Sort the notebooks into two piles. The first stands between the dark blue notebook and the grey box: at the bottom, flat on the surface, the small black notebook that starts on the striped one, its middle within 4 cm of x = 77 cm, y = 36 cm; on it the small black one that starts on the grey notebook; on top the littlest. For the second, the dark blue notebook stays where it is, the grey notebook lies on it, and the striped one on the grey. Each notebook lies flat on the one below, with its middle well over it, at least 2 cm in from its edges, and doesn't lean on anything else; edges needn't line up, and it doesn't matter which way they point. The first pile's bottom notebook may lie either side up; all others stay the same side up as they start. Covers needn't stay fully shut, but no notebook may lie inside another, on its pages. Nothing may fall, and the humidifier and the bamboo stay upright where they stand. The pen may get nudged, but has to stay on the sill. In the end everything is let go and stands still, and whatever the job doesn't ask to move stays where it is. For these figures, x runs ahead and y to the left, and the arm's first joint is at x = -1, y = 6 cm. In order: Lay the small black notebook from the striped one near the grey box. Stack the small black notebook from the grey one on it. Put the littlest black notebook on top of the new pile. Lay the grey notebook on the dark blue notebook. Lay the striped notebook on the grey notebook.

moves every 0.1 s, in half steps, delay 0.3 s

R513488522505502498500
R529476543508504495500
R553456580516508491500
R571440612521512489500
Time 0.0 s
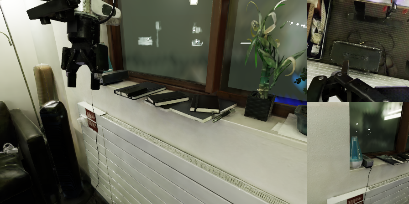C520 R454527356492596474415507553088e375447292

R587434639526514488500
R598432656528514487500
R602436666528516487500
R607440670530516488500
R607448670528516487500
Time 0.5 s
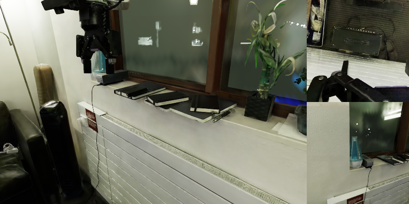C520 R463519369498599485418507557088e379447296

R607452670528516487500
R598460656526514488500
R589466644525514490500
R576474622522512493500
R565478605519510494500
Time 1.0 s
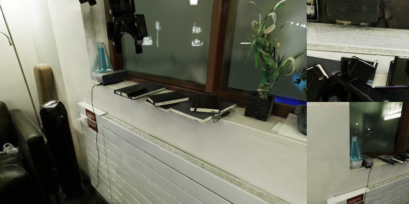C520 R481510396508600502423505564088e391450310

R545484574514508497500
R527486548509504499500
R512488530506504500500
R505488521
R502490518
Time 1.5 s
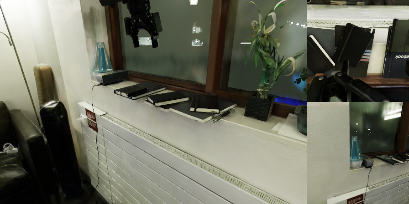C520 R493507414513599511427502568088e400455320

R501492515
R501494513
R501498509
R500500504
hold
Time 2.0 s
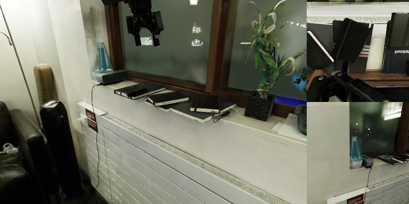C520 R494506416513598513428500569088e401456322

hold
R500500496
R500500496
R498500495
R498500495
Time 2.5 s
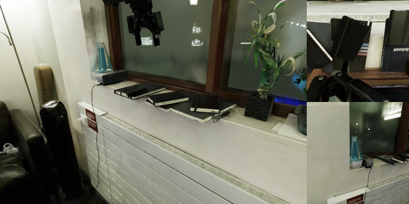C520 R494506417513598514428500570088e402456323

R498500495
R498500495
R497500497
R497500497
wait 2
R517518506501506496470
R535538515505512491470
R566572529510522485473
R590602540512528479482
R607624544514534475491
R613632546514536473500
R613630546514536473500
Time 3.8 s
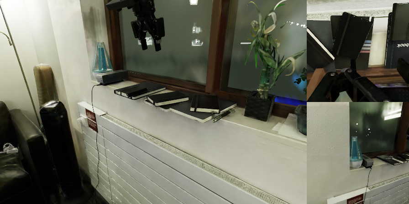C520 R499510419516597516433499574063e403457324

R611624546512536473500
R600608542508526478500
R590594540506516483500
R576570537503506486500
R567552532502502490500
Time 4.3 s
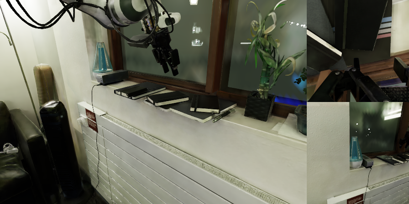C520 R518534427532593519452499587058e410464331

R550528525501500492500
R538512518501500492500
R527502512503500493500
R522498508502500494500
R519498507502500494500
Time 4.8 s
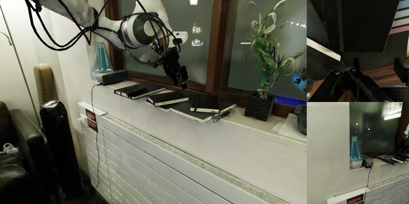C520 R527546431537591518456500590058e416472338

R518500504
R515504506
R509506503
R505504504
hold
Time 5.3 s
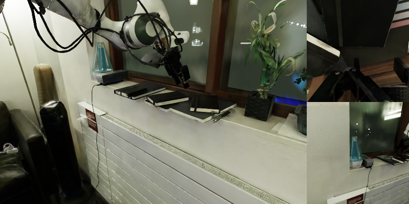C520 R529546432538590519456500590058e417473339

hold
R498496499
hold
hold
R497500497
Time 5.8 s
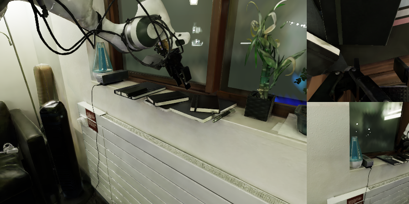C520 R530547433539590519456500590058e418474339

R497500497
R497500497
R497500497
R497500497
R497500497
R497500497
R496500499
R497500497
R496500499
R496500499
R498514493
R500526487
R502536488
R503540493
R503534497
R504530501
R505520504
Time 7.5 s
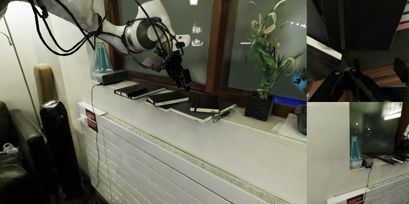C520 R530550431539590519456500590058e418474339

R506512507
R494508504
R482506502
R470506500
R461502496
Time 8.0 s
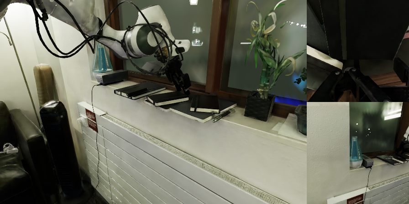C520 R529553430538591518456500590058e418474339

R452500491
R447498489
R458498486
R471498487
R487474489
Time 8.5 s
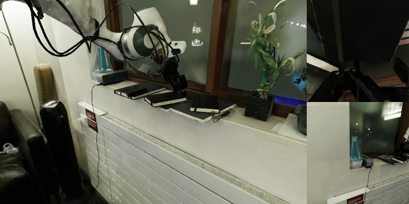C520 R526554431539590519456500590058e417472339

R496450492
R500434494
R500428494
R500442494
R501458496
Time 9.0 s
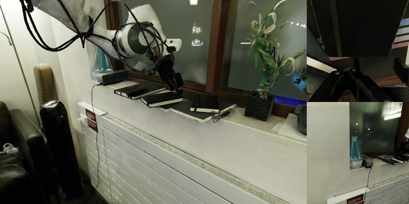C520 R522551431539590520455499590058e414469337

R517480477500496496530
R533494457504492489530
R557502423510488480527
R571506394515484471519
R579508374519480467510
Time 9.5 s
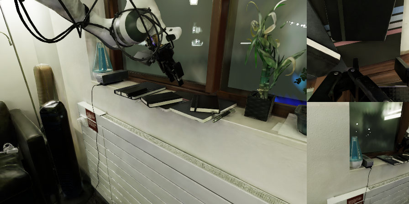C520 R523542429540589521456499590065e412466334

R578508365521480465500
R584510412521478467500
R591512461521480467500
R587512518515484476500
R586516556510490485500
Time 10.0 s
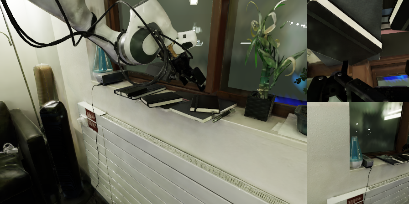C520 R539544412554577534447499585088e416464327

R580516566505496491500
R575510567505498493500
R558508550
R544506531
R532504516
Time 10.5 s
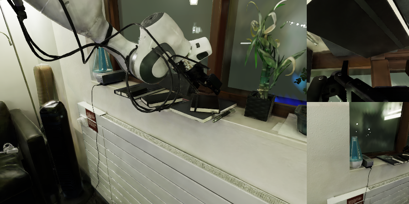C520 R551546412559569543441500581088e424469325

R525502507
R519502505
R516504504
R509504503
R505504504
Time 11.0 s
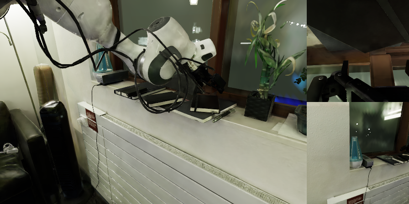C520 R556546417560567544441500581088e428474328

hold
hold
R497500497
R497498497
R497498497
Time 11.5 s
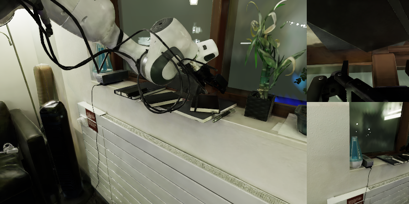C520 R558547418560567544441500581088e429476329

R497498497
R497498497
R497498497
R497498497
R497498497
R497498497
R497498497
R497498497
R497500497
R497500497
R497500497
R497500497
R497514497
R495528496
R496538499
R497542501
R503536503
R506530507
R510520508504500495500
R511514511504500495500
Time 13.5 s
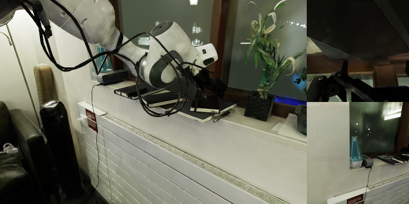C520 R556551416559569543441500581088e429476329

R511508511504500495500
R511506511504500495500
R499506502504500495500
R488506493504500495500
R474506484
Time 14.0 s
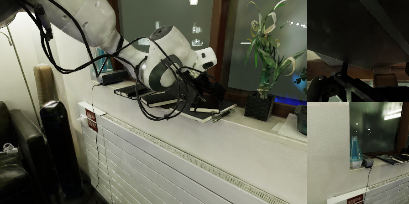C520 R556553416558569542441500581088e429477329

R463504478
R454502470
R446502467
R443502464
R441502463
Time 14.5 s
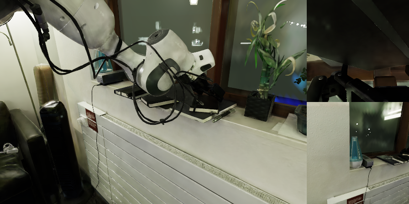C520 R554554414560567543441501581088e429475329

R441504463
R441504463
R453506472
R465506480
R475506486
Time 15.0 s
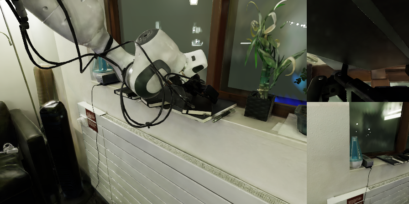C520 R547553409560567544441500581088e425470325

R483508494
R487508495
R488508498
R492508499
R494508500
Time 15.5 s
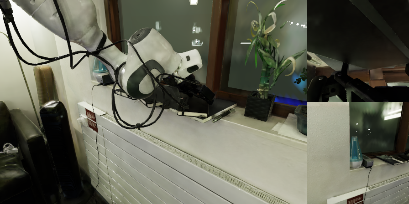C520 R543553406560567543441500581088e422467323

R496508500
R497508501
R497508501
R499484502
R502458505
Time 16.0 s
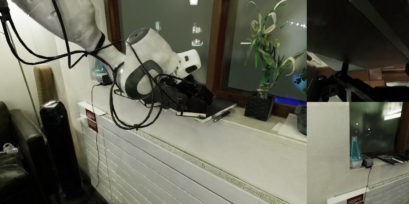C520 R543553406560567544441500581088e422466322

R504440506
R506422507
R508428507
R511440506
R489452489502502501474
R469458474502502501474
R427456456499504502477
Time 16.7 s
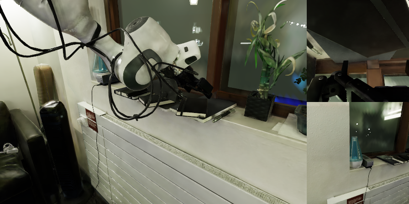C520 R541546406560567544440501580088e418463321

R391450442495506502486
R374448449489512507495
R385452459491514507500
R374458466486522514500
R410466473489520511500
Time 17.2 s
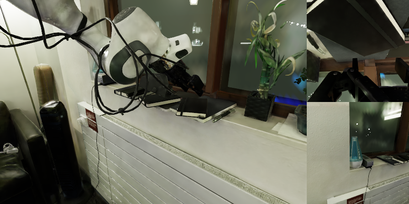C520 R532542401559569542441502581062e410458317

R396466470485524511500
R382464469481528512500
R376468471468524499500
R379470474458518482500
R401478480443504457500
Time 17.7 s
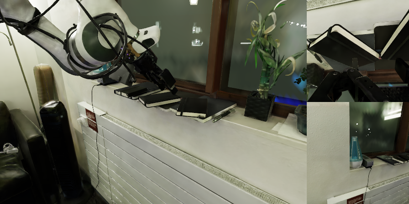C520 R510540396556578529448505585062e394450308

R425488485435494439500
R448500496432480430500
R464510506434472426500
R478516518437458428500
R490524528440450431500
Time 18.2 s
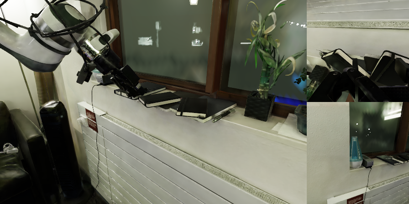C520 R486542391568573500454543578062e383448301

R497530535442442433500
R500534540442440433500
R506522547453432431500
R509510550466424432500
R525498558479426441500
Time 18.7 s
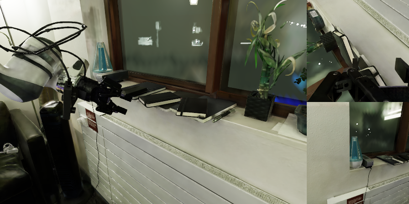C520 R478551388592538499464587533062e382448307

R542490558487432448500
R573480568497454467500
R595476576505472481500
R595476578510486491500
R590476580510490495500
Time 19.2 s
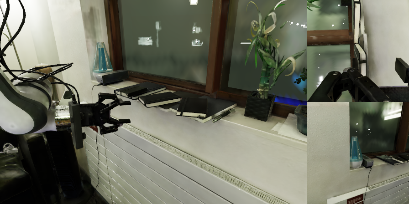C520 R480556391594507534494600497062e387450314

R566484569510492497500
R549490557508492501500
R536492547508494501500
R531490543508494501500
R528486540508494501500
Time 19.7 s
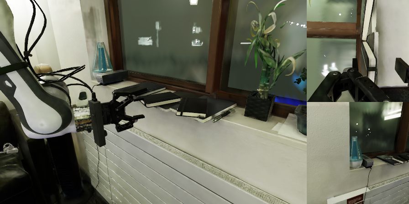C520 R490554397592501540500600496062e393452318

R528486540508494501500
R525486535508494501500
R520490527506496500500
R511494517
R503498510
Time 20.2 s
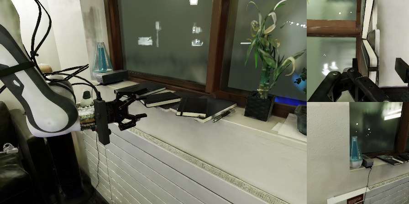C520 R492554400591501541500600497062e395453319

R497498503
R496498500
R494498498
R494498498
R494496498
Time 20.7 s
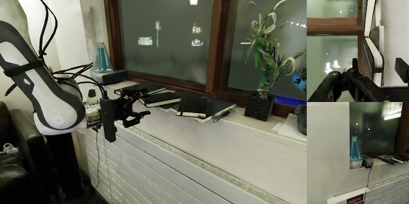C520 R495553403591501542500600499062e397454321

R494498498
R495496496
R497496497
R498498495
R498498495
R498498493
R498498493
R498496493501500498460
R498496495501500498460
R500494496501500498460
R499494497501500498460
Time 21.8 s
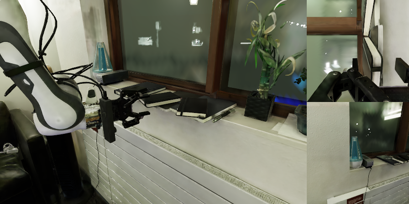C520 R495553403591501542499600499061e396454321

R499494497501500498460
R498496499501500498468
R498496499501500498477
R500498500501500498482
R500498500501500498483
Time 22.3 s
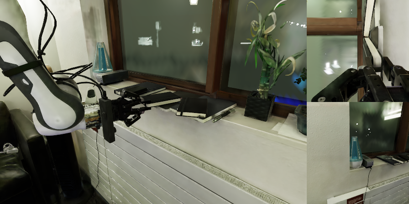C520 R494553402591501542499600499021e396454320

R500498500501500498483
hold
hold
hold
hold
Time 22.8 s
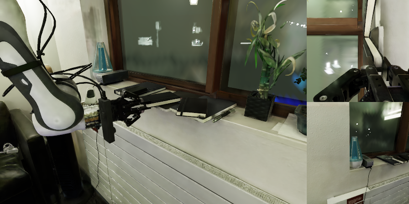C520 R494553402591500542500600499018e396454320

R501472503
R501444503
R485406518
R469380531
R440384559497496503490
R415396584496494505490
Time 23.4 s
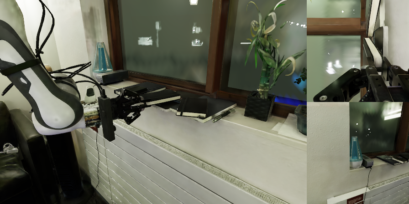C520 R494550402590499543501600501018e395453319

R402428609496490505490
R401456623496488505490
R409482635494486504490
R417498642493484506490
R423510649493484506490
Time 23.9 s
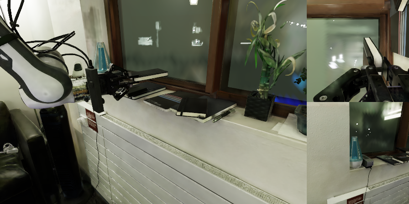C520 R481530415588497548502600502018e385449310

R427516654493482506490
R428520659493482506490
R427522661493484508490
R426526663493486508490
R428530665493488506490
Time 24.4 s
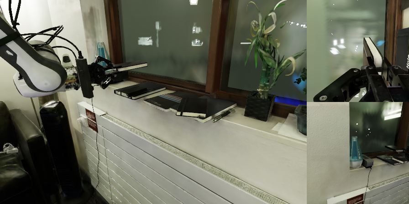C520 R463526439580496559503600503018e384450316

R454566641493490506490
R482604617493494506490
R512628577493500506490
R528634551495502502490
R523614536
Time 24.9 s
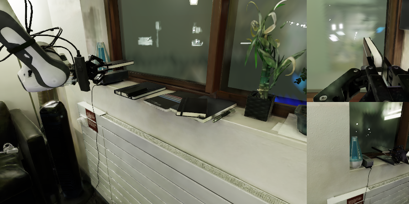C520 R447529463573497568502600502018e388455328

R517592528
R512558524
R509530522
R508512520
R506506519
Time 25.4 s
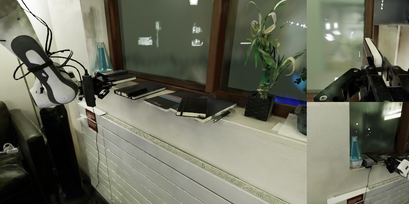C520 R449549468573500568501600499018e393463341

R504506517
R505508515
R504510512
R503510510
R502508507
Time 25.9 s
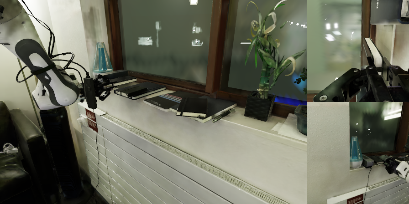C520 R450550470573499568501600500018e394465343

R500504504
hold
hold
hold
hold
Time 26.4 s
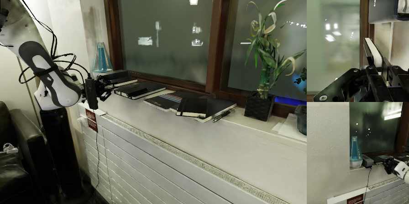C520 R451552471573500568500600500018e395466345

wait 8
R499498497
R499498497
R499498497
R501506498
R501516498
R501522498
R501528498
R503528499
R502524501
R502520501
R504514501
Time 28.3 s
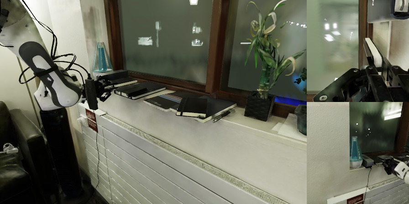C520 R450553471573500568500600499018e395467345

R504512501
R504512501
R504510501503500499540
R504508501503500499540
R504502501501500498540
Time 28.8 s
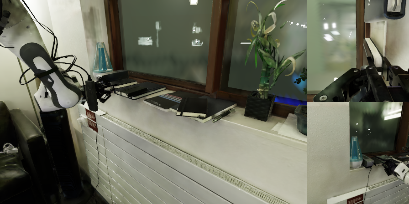C520 R450555471573501569499600499018e395467345

R504502501500500500536
R502502501500500500527
R502502501500500500519
R499504502500500500510
R499504502
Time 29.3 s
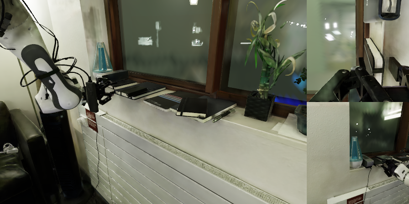C520 R450555471573500569500600500047e396468346

hold
hold
hold
hold
hold
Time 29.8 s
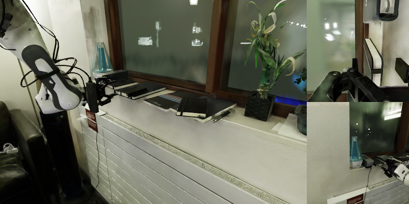C520 R450556471573500569500600500062e395468346

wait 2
R478500479
R455500460
R440498416
R432494374497504501500
R466486334497510501500
R499476308497516501500
R540472297499522502500
R564472295499526502500
R584474303499532502500
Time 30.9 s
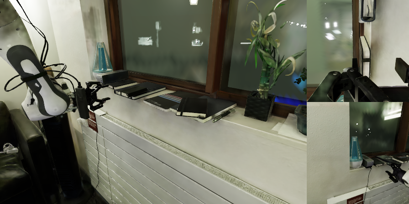C520 R442558460573500569500600500062e392464342

R595476314498536499500
R604478325498540499500
R609480334500540500500
R614482342499542502500
R618484345499542502500
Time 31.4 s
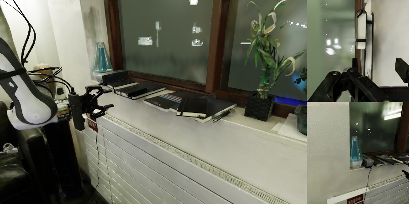C520 R456556430583500556500600500062e389456329

R618484350499540502500
R618486354499538502500
R622488362499536502500
R624490367500532504500
R627490383500524504500
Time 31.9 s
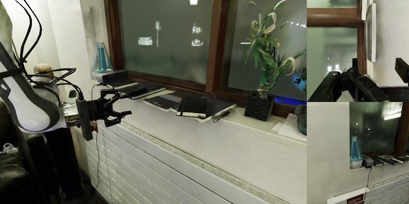C520 R479554405593499536501600500062e392454323

R632492398500516506500
R628496431500510506500
R623502456498506506500
R601510487498502506500
R583516506498500506500
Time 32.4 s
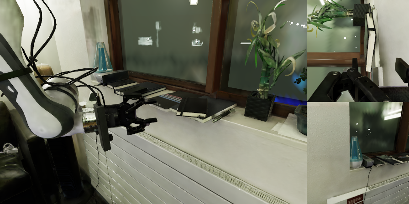C520 R504552383598498519502600500062e397454320

R552520509500500506500
R530520507500500506500
R514518503499500508500
R507514498499500508500
R504510495500500506500
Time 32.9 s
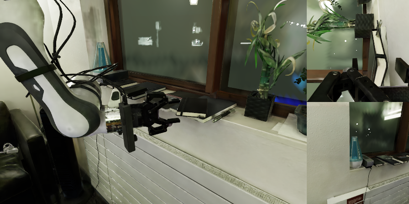C520 R520551380598497518503600500062e403456321

R505508493498500506500
R503506493
R501504496
hold
hold
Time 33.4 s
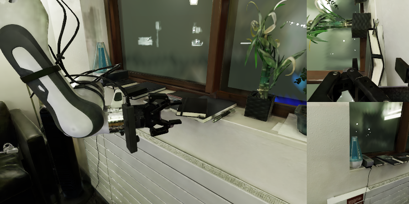C520 R521552381598499518501600500062e404457322

R497496501
R497496501
R498496499
R498496499
R498496499
R498496499
R498496499
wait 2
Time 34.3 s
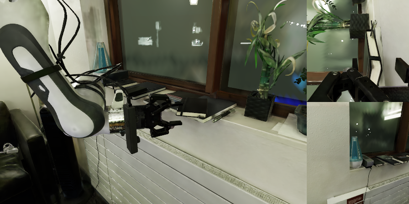C520 R521553380598500518500600500062e405457322

hold
hold
hold
hold
hold
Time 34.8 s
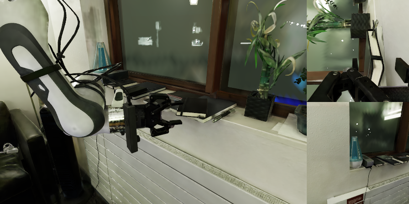C520 R521552380598500518500600499062e404457322

R498502499502500501460
R498502499502500501460
R498500499502500501460
R499500497500500500460
R499500497500500500460
R499500497500500500468
R498500499500500500477
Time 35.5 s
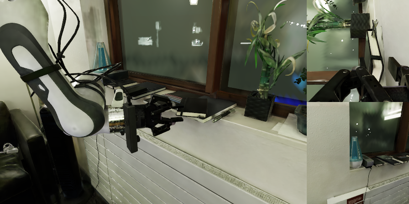C520 R521553380598500518500600499037e404457322

R498500499500500500481
R498500499500500500481
R498500499500500500481
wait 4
R497468503
R493438506
R453416527
R414402547
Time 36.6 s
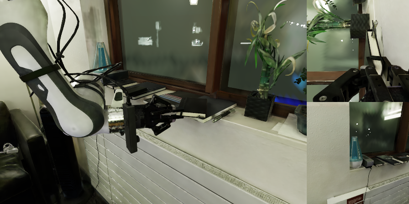C520 R521553380598501518500600499019e403456321

R375410566501506498490
R351422579501510498490
R347440588501514498490
R353454590499518497490
R364470596499522497490
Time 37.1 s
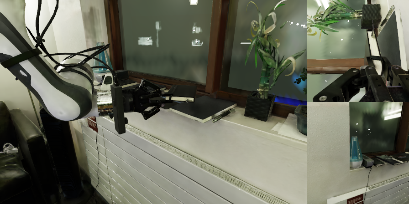C520 R510541389598501518499600500019e395452316

R372482604497524497490
R381490613499526497490
R387500624499528497490
R390510630498530499490
R390518634496530499490
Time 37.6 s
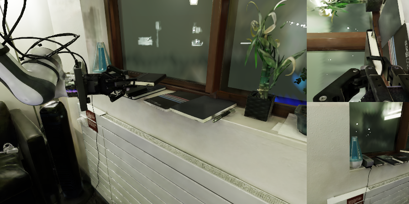C520 R480533407599501511499600501019e386451317

R389524638496532500490
R389526638496532500490
R399538646497530501490
R408548654497530501490
R430564660497528503490
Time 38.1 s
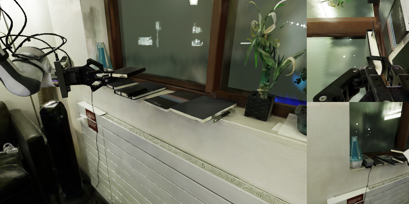C520 R456530429600500500500600501019e385458334

R445576663497526503490
R462582652497524503490
R472580639496522500490
R483576603497518497490
R488572572498516495490
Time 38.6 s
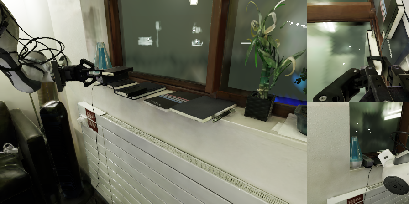C520 R440535457600501493499600501019e383476357

R492554538498514495490
R495532519498512495490
R495514507498510495490
R496504500498508493490
R494504498496508492490
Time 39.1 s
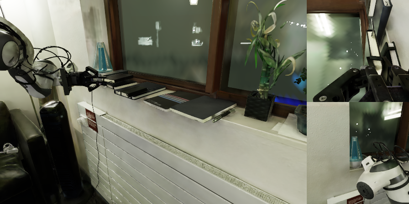C520 R437546473599503489497600501019e380498371

R493506495496508492490
R493508497496506494490
R496506500
hold
R504494501
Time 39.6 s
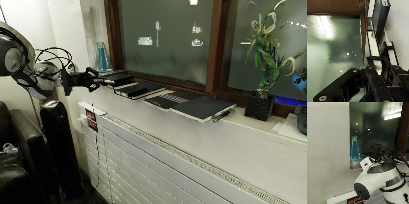C520 R437547473599501486499600500019e379502372

R506494502
R504494500
R503498499
R501502498
hold
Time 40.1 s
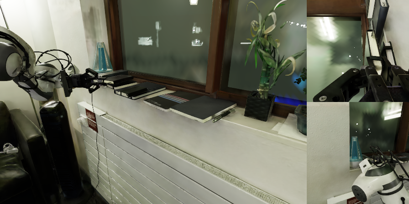C520 R436547474599500484500600499019e377505373

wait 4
R500512500
R498520499
R500524500
R500528500
R499522502
R501518503
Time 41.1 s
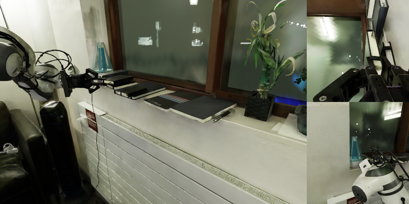C520 R436548473599500484500600498019e377505373

R501510503
R501508503506500500490
R501506503506500500490
R501506503
R500506504504500501540
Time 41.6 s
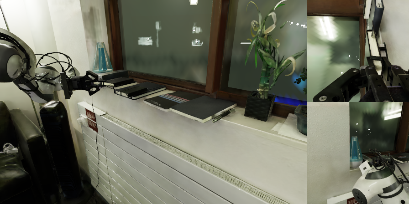C520 R436551473599499484500600497019e377506374

R500506504504500501540
R500504504502500501540
R500504504502500501535
R500504504499500502526
R501504503499500502518
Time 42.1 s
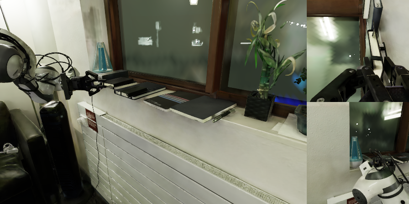C520 R436551473599499484500600499032e377507374

R499504502499500502509
hold
hold
hold
hold
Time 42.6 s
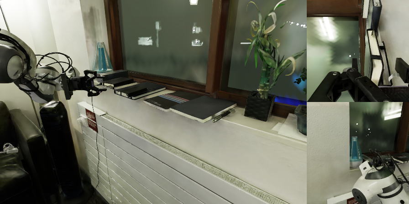C520 R436551474599500485500600500063e377507374

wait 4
R471500502
R442500506
R453500472500496500500
R467500462
R499496416501496498500
R530486398501482496500
R538482393501476496500
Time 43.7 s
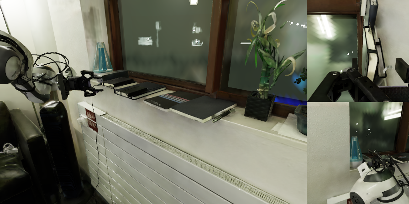C520 R431552475599501486498600499063e376506374

R552478383501460498500
R542480392501462498500
R545482378499444497500
R546488366497430497500
R552488351499418497500
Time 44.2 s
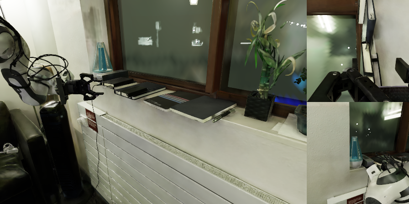C520 R436553465600501494499600500063e380490366

R558494327496412499500
R557514295490422498500
R552536274487432501500
R550536316488454504500
R558512379494472504500
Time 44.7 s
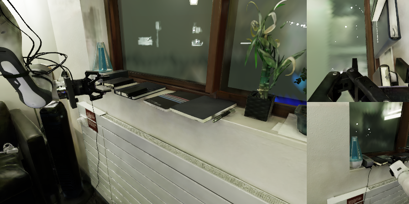C520 R449547454594497534502600505063e386466346

R544494450499482502500
R533490497502486501500
R511496511503490503500
R498500510503490503500
R491504507501492503500
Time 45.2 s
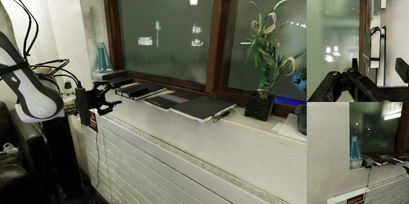C520 R465551429585500553501600499063e389455327

R489508502501492503500
R489508502501492503500
R489508502501492503500
R492506499501494503500
R495506496
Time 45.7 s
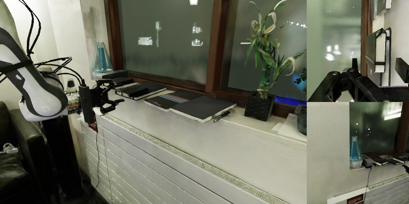C520 R466550431584500554501600499063e390455327

R496504494
R493502495
R495500496
R496496499
R499494497
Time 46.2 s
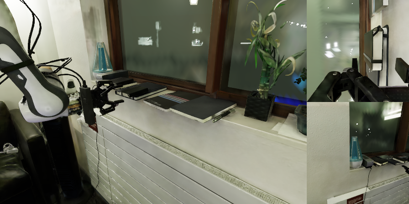C520 R466551431583501556499600500063e390455327

R501494498
R501494498
R501494498
R501494498
R499494497
R499494497
R499496497
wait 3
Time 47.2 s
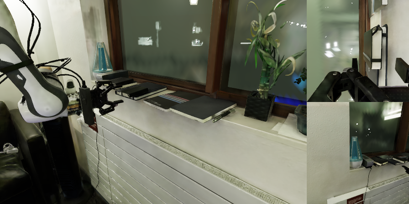C520 R465551431583501556499600500063e390455326

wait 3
R504500501
R506500500
R506500500501500498460
R506500500501500498460
R506502502500500500460
R504502501500500500460
R504504501500500500460
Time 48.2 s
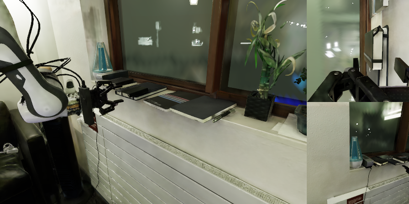C520 R465551430583500556500600500055e390454326

R504504501500500500468
R503504503500500500476
R503504503500500500483
R503504503500498500483
R503504503500498500483
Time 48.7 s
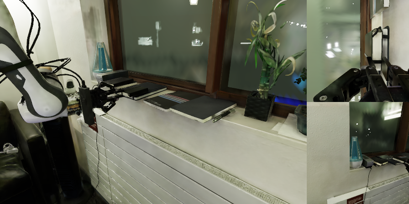C520 R466550430583500556500600500018e390454326

R503504503
R501504503
hold
hold
R499476504
R498448506
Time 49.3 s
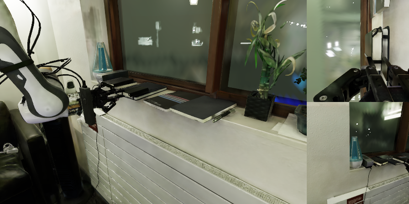C520 R466551430582500557500600500018e390454326

R470432536498496499490
R442422564497492501490
R418434593497472501490
R404454614497454501490
R403472622496446500490
R411482623497448501490
R419490613497464501490
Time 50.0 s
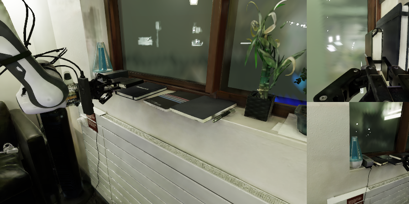C520 R459543440577499564500600501018e388453324

R422498605499478502490
R437514583499488502490
R450526565497494501490
R473522539
R489510524
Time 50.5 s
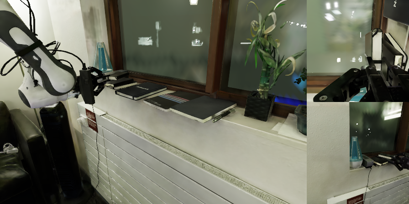C520 R444540459558499581501600501018e388454327

R496498516
R498490512
R497488509
R497490507
R497494503
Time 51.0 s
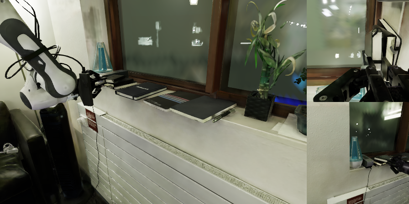C520 R439544464556501583499600500018e389457332

hold
hold
hold
hold
hold
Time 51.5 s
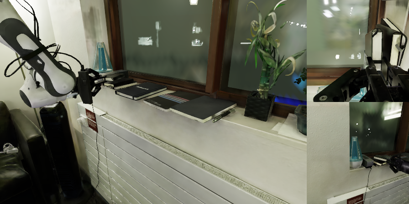C520 R439543465557500582501600500018e389457332

R500510500
R499520502
R499526502
R499526504
R499518504
R497510503
R497506503
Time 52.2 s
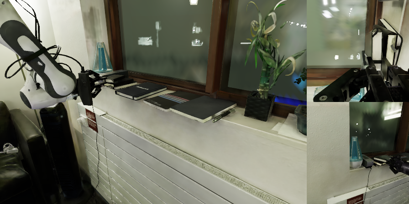C520 R439545465557501582500600499018e389457333

R497506501
R497506501
R497506501
R497506501501498503540
R497506501501498503540
R497506501501498503540
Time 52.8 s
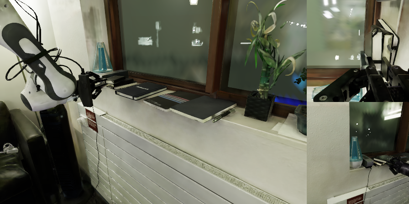C520 R439546465557500582501600499018e389458334

R499502502501498503536
R499498502502498501527
R499496502502498501519
R499496502500498500510
R499496502
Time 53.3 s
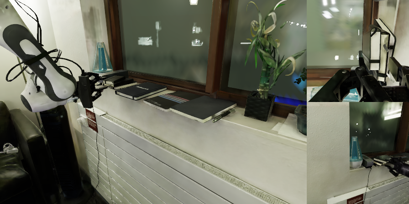C520 R439547465557501582500600499047e390459335

hold
hold
hold
hold
hold
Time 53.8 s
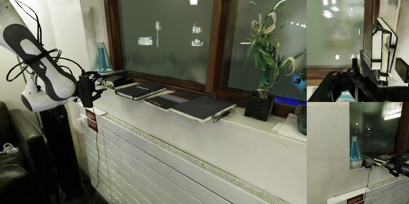C520 R438547466557500582500600500062e389458334

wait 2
R485500471
R470500444
R496504402500502500500
R526500369
R572496352503514497500
R607494346503522497500
R621494349503528497500
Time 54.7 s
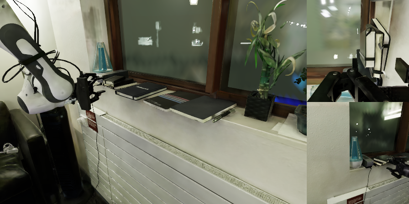C520 R437549461557502582499600498062e389457332

R620494357503530497500
R620496361503534497500
R619498363503538497500
R621498364503544497500
R624500363503550497500
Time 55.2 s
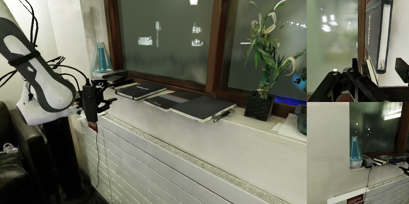C520 R459551436568502573498600498062e390454324

R624502363501554496500
R626504363500554496500
R627508366498554495500
R631514367498552495500
R634516371495546496500
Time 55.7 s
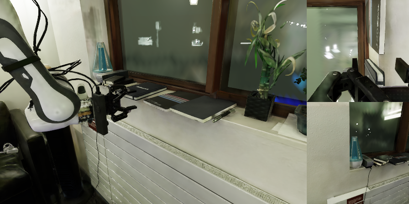C520 R483552413585502553498600501062e393453321

R636518376495542496500
R639518379495536496500
R638520383495530496500
R632518415496520499500
R628518448498510499500
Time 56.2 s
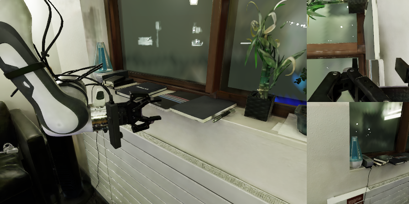C520 R507553389596501528499600501062e399455321

R609516483
R592514505
R559516514
R535514515
R517514511
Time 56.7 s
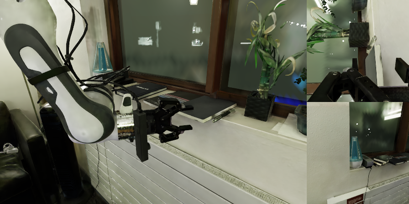C520 R530554374598499518501600501062e408458323

R509512505
R506510502
R504508501
R504506501
R504504501
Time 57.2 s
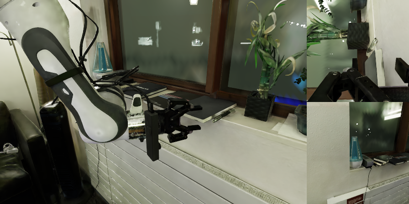C520 R535555376598499518501600500062e411461325

R503502499
hold
hold
hold
hold
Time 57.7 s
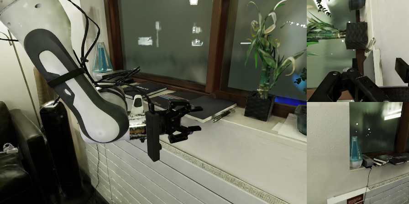C520 R536556376598500518500600500062e412462325

hold
R497500501500500500460
R497500501500500500460
R497500501500500500460
R497500501500500500460
R497500501500500500460
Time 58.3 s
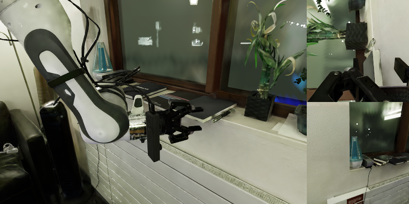C520 R536556376598500518500600500055e412462325

R497500501500500500468
R498500499500500500477
R498500499500500500486
R498498499500500500488
R498498499500500500488
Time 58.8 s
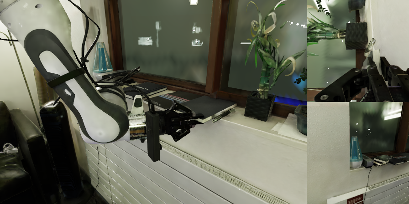C520 R536556376598500518500600500014e412461325

R498498499500500500488
R498498499
R498498499
R498498499
R500498500
R489476489
R479452482
R438444449
R400438418
R392398423499502497490
R398360441498504495490
R393354501500506494490
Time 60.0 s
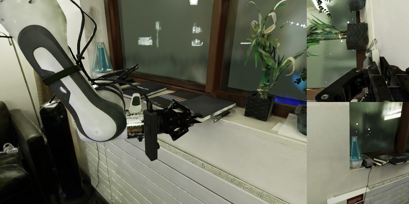C520 R533555374598501518499600501012e409459322

R382372552500510496490
R368416596501510496490
R363454620499510497490
R372476621499512497490
R380486615498516495490
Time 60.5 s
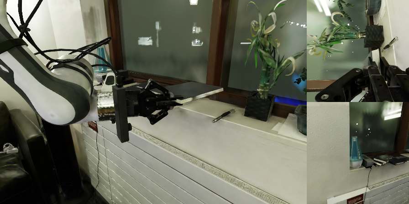C520 R516537373599501516499600500012e393450309

R388488616498516495490
R397492622498516495490
R409510628498516495490
R418528634498516495490
R437548624498514495490
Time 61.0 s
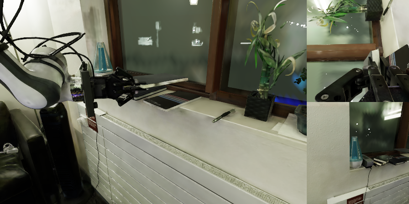C520 R489534397599502513498600500012e386450312

R452562612497512497490
R474566580497512497490
R491562552498512495490
R502538524500512496490
R505516508502512494490
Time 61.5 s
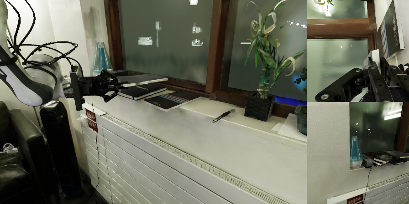C520 R472540420599502511498600500012e388455328

R506496502504510495490
R503486497504510495490
R501484496504508495490
R500486494502508494490
R500490496501508496490
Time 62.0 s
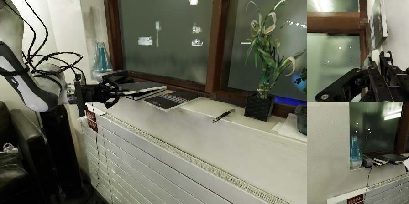C520 R472548425600502509498600498012e391460337

R499496497
hold
hold
R504500500
R504500500
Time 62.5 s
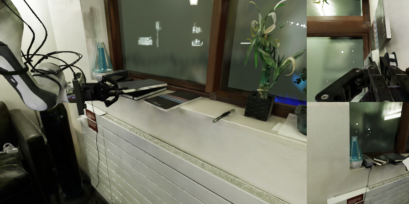C520 R471547425600500506500600500012e391461338

hold
hold
hold
hold
hold
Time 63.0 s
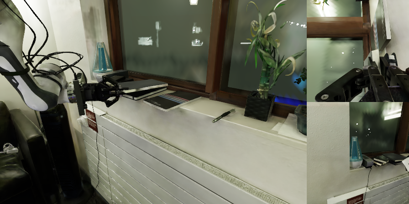C520 R472547425600500505500600500012e391461338

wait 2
R500510500
R502522501
R502530501
R502534501
R501526503
R501516503
R501512503
R501512503
R501512503
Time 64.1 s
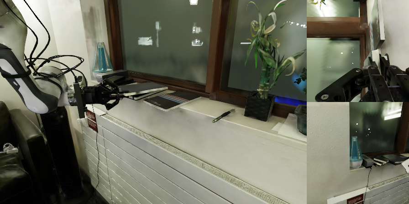C520 R472550424600501504500600499012e392462340

R501512503
R501510503503498499540
R501508503501498498540
R501506503500498500540
R499502502500498500540
R499498502500498500532
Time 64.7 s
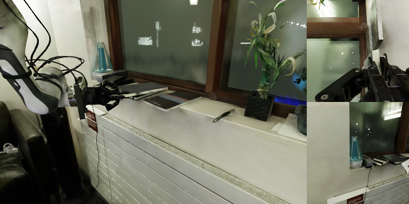C520 R472551424600501504500600500018e392463341

R499498502500498500523
R500498500500498500515
R498500499500500500506
hold
hold
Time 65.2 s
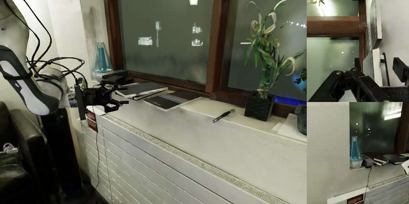C520 R472552425600500505500600499059e392463341

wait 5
R472500496
R446500495
R468504465500498500500
R499508434
R555510405501492503500
R596504393502484501500
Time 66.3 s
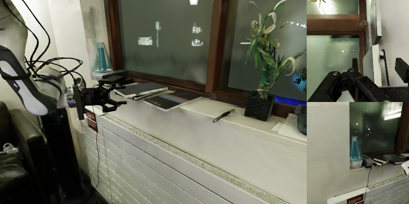C520 R469552426600500507501600499062e392463341

R622504390501472503500
R627506387499466504500
R622506392498468506500
R612506399497474507500
R597504434499484508500
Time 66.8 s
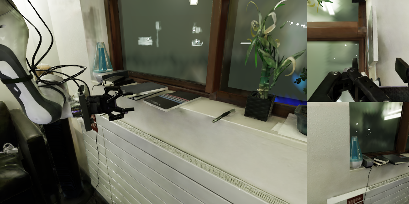C520 R482555413599497515503600500062e394460336

R589500467500490506500
R572498497500494504500
R562498517500496504500
R544504519
R529510515
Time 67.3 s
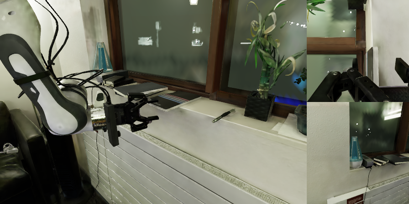C520 R504556398596498526502600500062e400458328

R517514511
R512514507
R511512504
R511508504
R510506502
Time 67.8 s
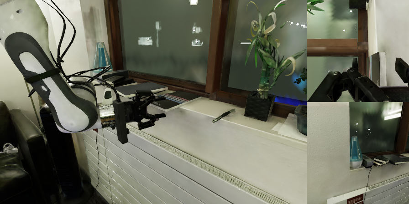C520 R509555399596498527502600500062e402459328

R508504501
R504502501
hold
hold
hold
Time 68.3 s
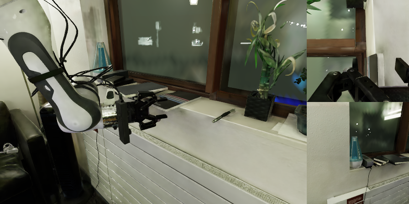C520 R511556400596500528500600500062e403459328

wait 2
R498500499500500500460
R498500499500500500460
R498500499500500500460
R499500497500500500460
R499500497500500500460
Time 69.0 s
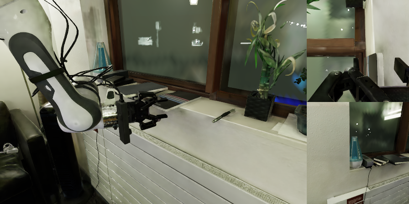C520 R511556400596500528500600500055e403459328

R499500497500500500468
R499500497500500500477
R499500497500500500486
R499500497500500500488
R499498497500500500488
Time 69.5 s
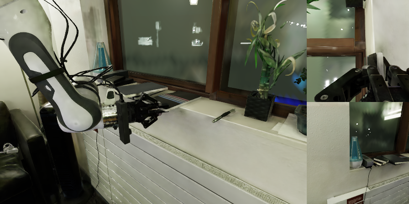C520 R510556400596500528500600500013e403459328

R499498497500500500488
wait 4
R497472497
R497444497
R466416477
R434392458499498497490
R397386438499490497490
R370388424499484497490
R348400445499474497490
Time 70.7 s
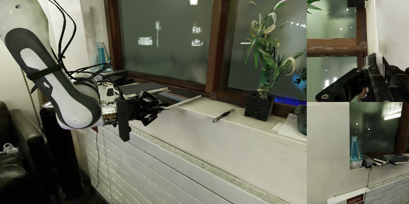C520 R510553400596501528499600500012e401457325

R337410469500468496490
R358436530500464494490
R385458579502464494490
R448486615504470495490
R500506637503476497490
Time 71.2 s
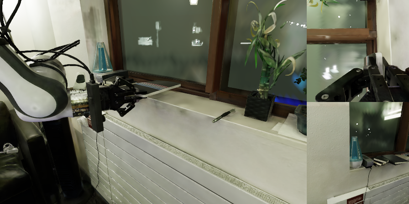C520 R486538393590502543498600499012e385448306

R540520632504486500490
R562530630504492500490
R556540606
R543544584
R528528557
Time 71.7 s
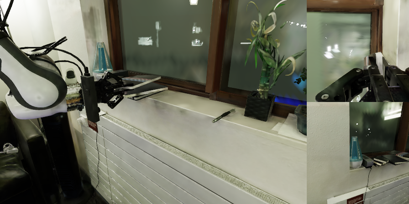C520 R480538409583501555500600498012e384449306

R517508540
R510490529506500496490
R506480524506500496490
R505478521506500496490
R503480520506500496490
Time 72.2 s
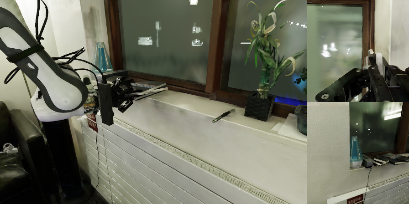C520 R486547418583503556498600497012e392452319

R503484516506500496490
R503492510
R505498504
R505502498
R505502498
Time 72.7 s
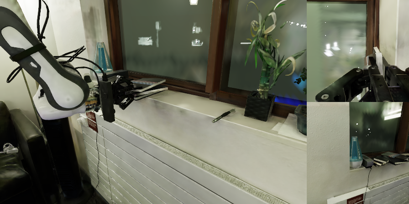C520 R485544421582501557500600499012e393452319

R501502496
hold
hold
hold
hold
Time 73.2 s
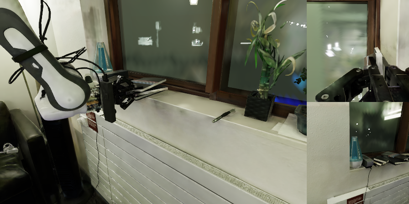C520 R486544421582500557500600500012e393453320

hold
R501510498
R500522500
R500530500
R500534500
R500526500
R500516500
R500506500
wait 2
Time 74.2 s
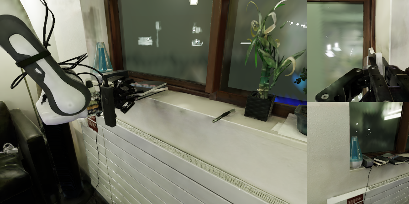C520 R486548421583500556500600500012e395454323

hold
R500504500498500499540
R500504500498500499540
R500504500498500499540
R497504501497500501540
R497506501497500501532
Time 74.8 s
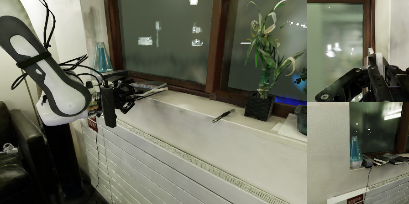C520 R486548421583500556500600500017e395454323

R497506501497500501524
R498506499497500501516
R498506499497500501507
R500504500
hold
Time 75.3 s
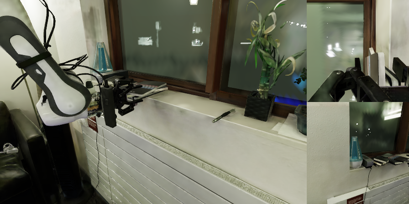C520 R486548421583499556500600500059e395454323

hold
hold
hold
hold
hold
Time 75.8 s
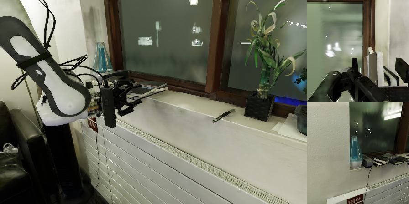C520 R486549421582500557500600500062e395454323

R484498486
R464498471
R435494452
R408486432
R398466424
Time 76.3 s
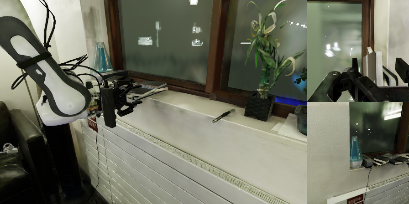C520 R486549422582501557500600499062e394454323

R396450418504500495500
R408442425505500493500
R423442431505500493500
R447454446505500493500
R466466460505502493500
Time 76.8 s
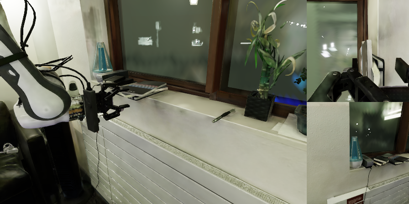C520 R473550414582504557497600498062e388451316

R479478471504502495500
R486486480
R489488485
R488488487
R490488488
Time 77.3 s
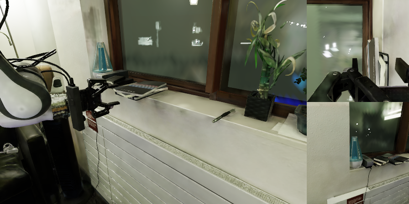C520 R466545408583502556498600498062e382448307

R493490491
R496492492
R500496496
hold
hold
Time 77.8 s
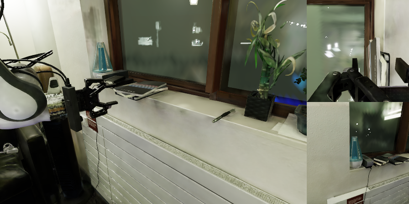C520 R464544407583500556500600500062e381448306

R503502503
R503502503
R503502503
R503502503
R503502503
R500502504
R500502504
R500502504
R503502503
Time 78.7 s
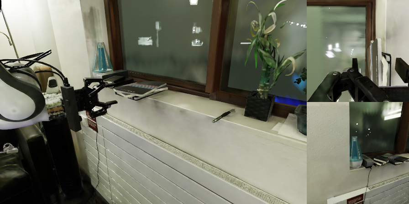C520 R464543406583500556500600500062e380448305

R503502503
R503502503
R503502503
R501504503
R501504503
R501504503
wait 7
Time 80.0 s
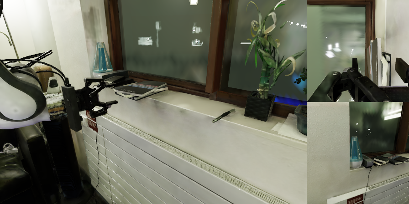C520 R464543407583500556500600500062e381448305

hold
hold
hold
hold
hold
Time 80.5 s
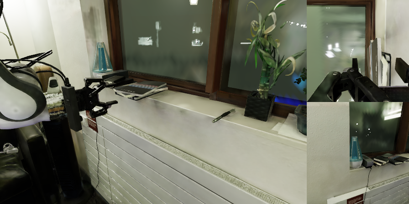C520 R464543407583500556500600500062e381448305

hold
hold
hold
hold
hold
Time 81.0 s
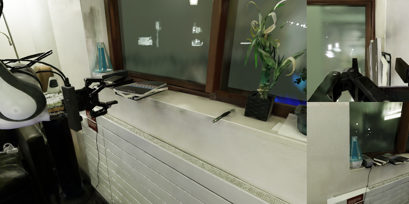C520 R464543407583500556500600500062e381448305

done
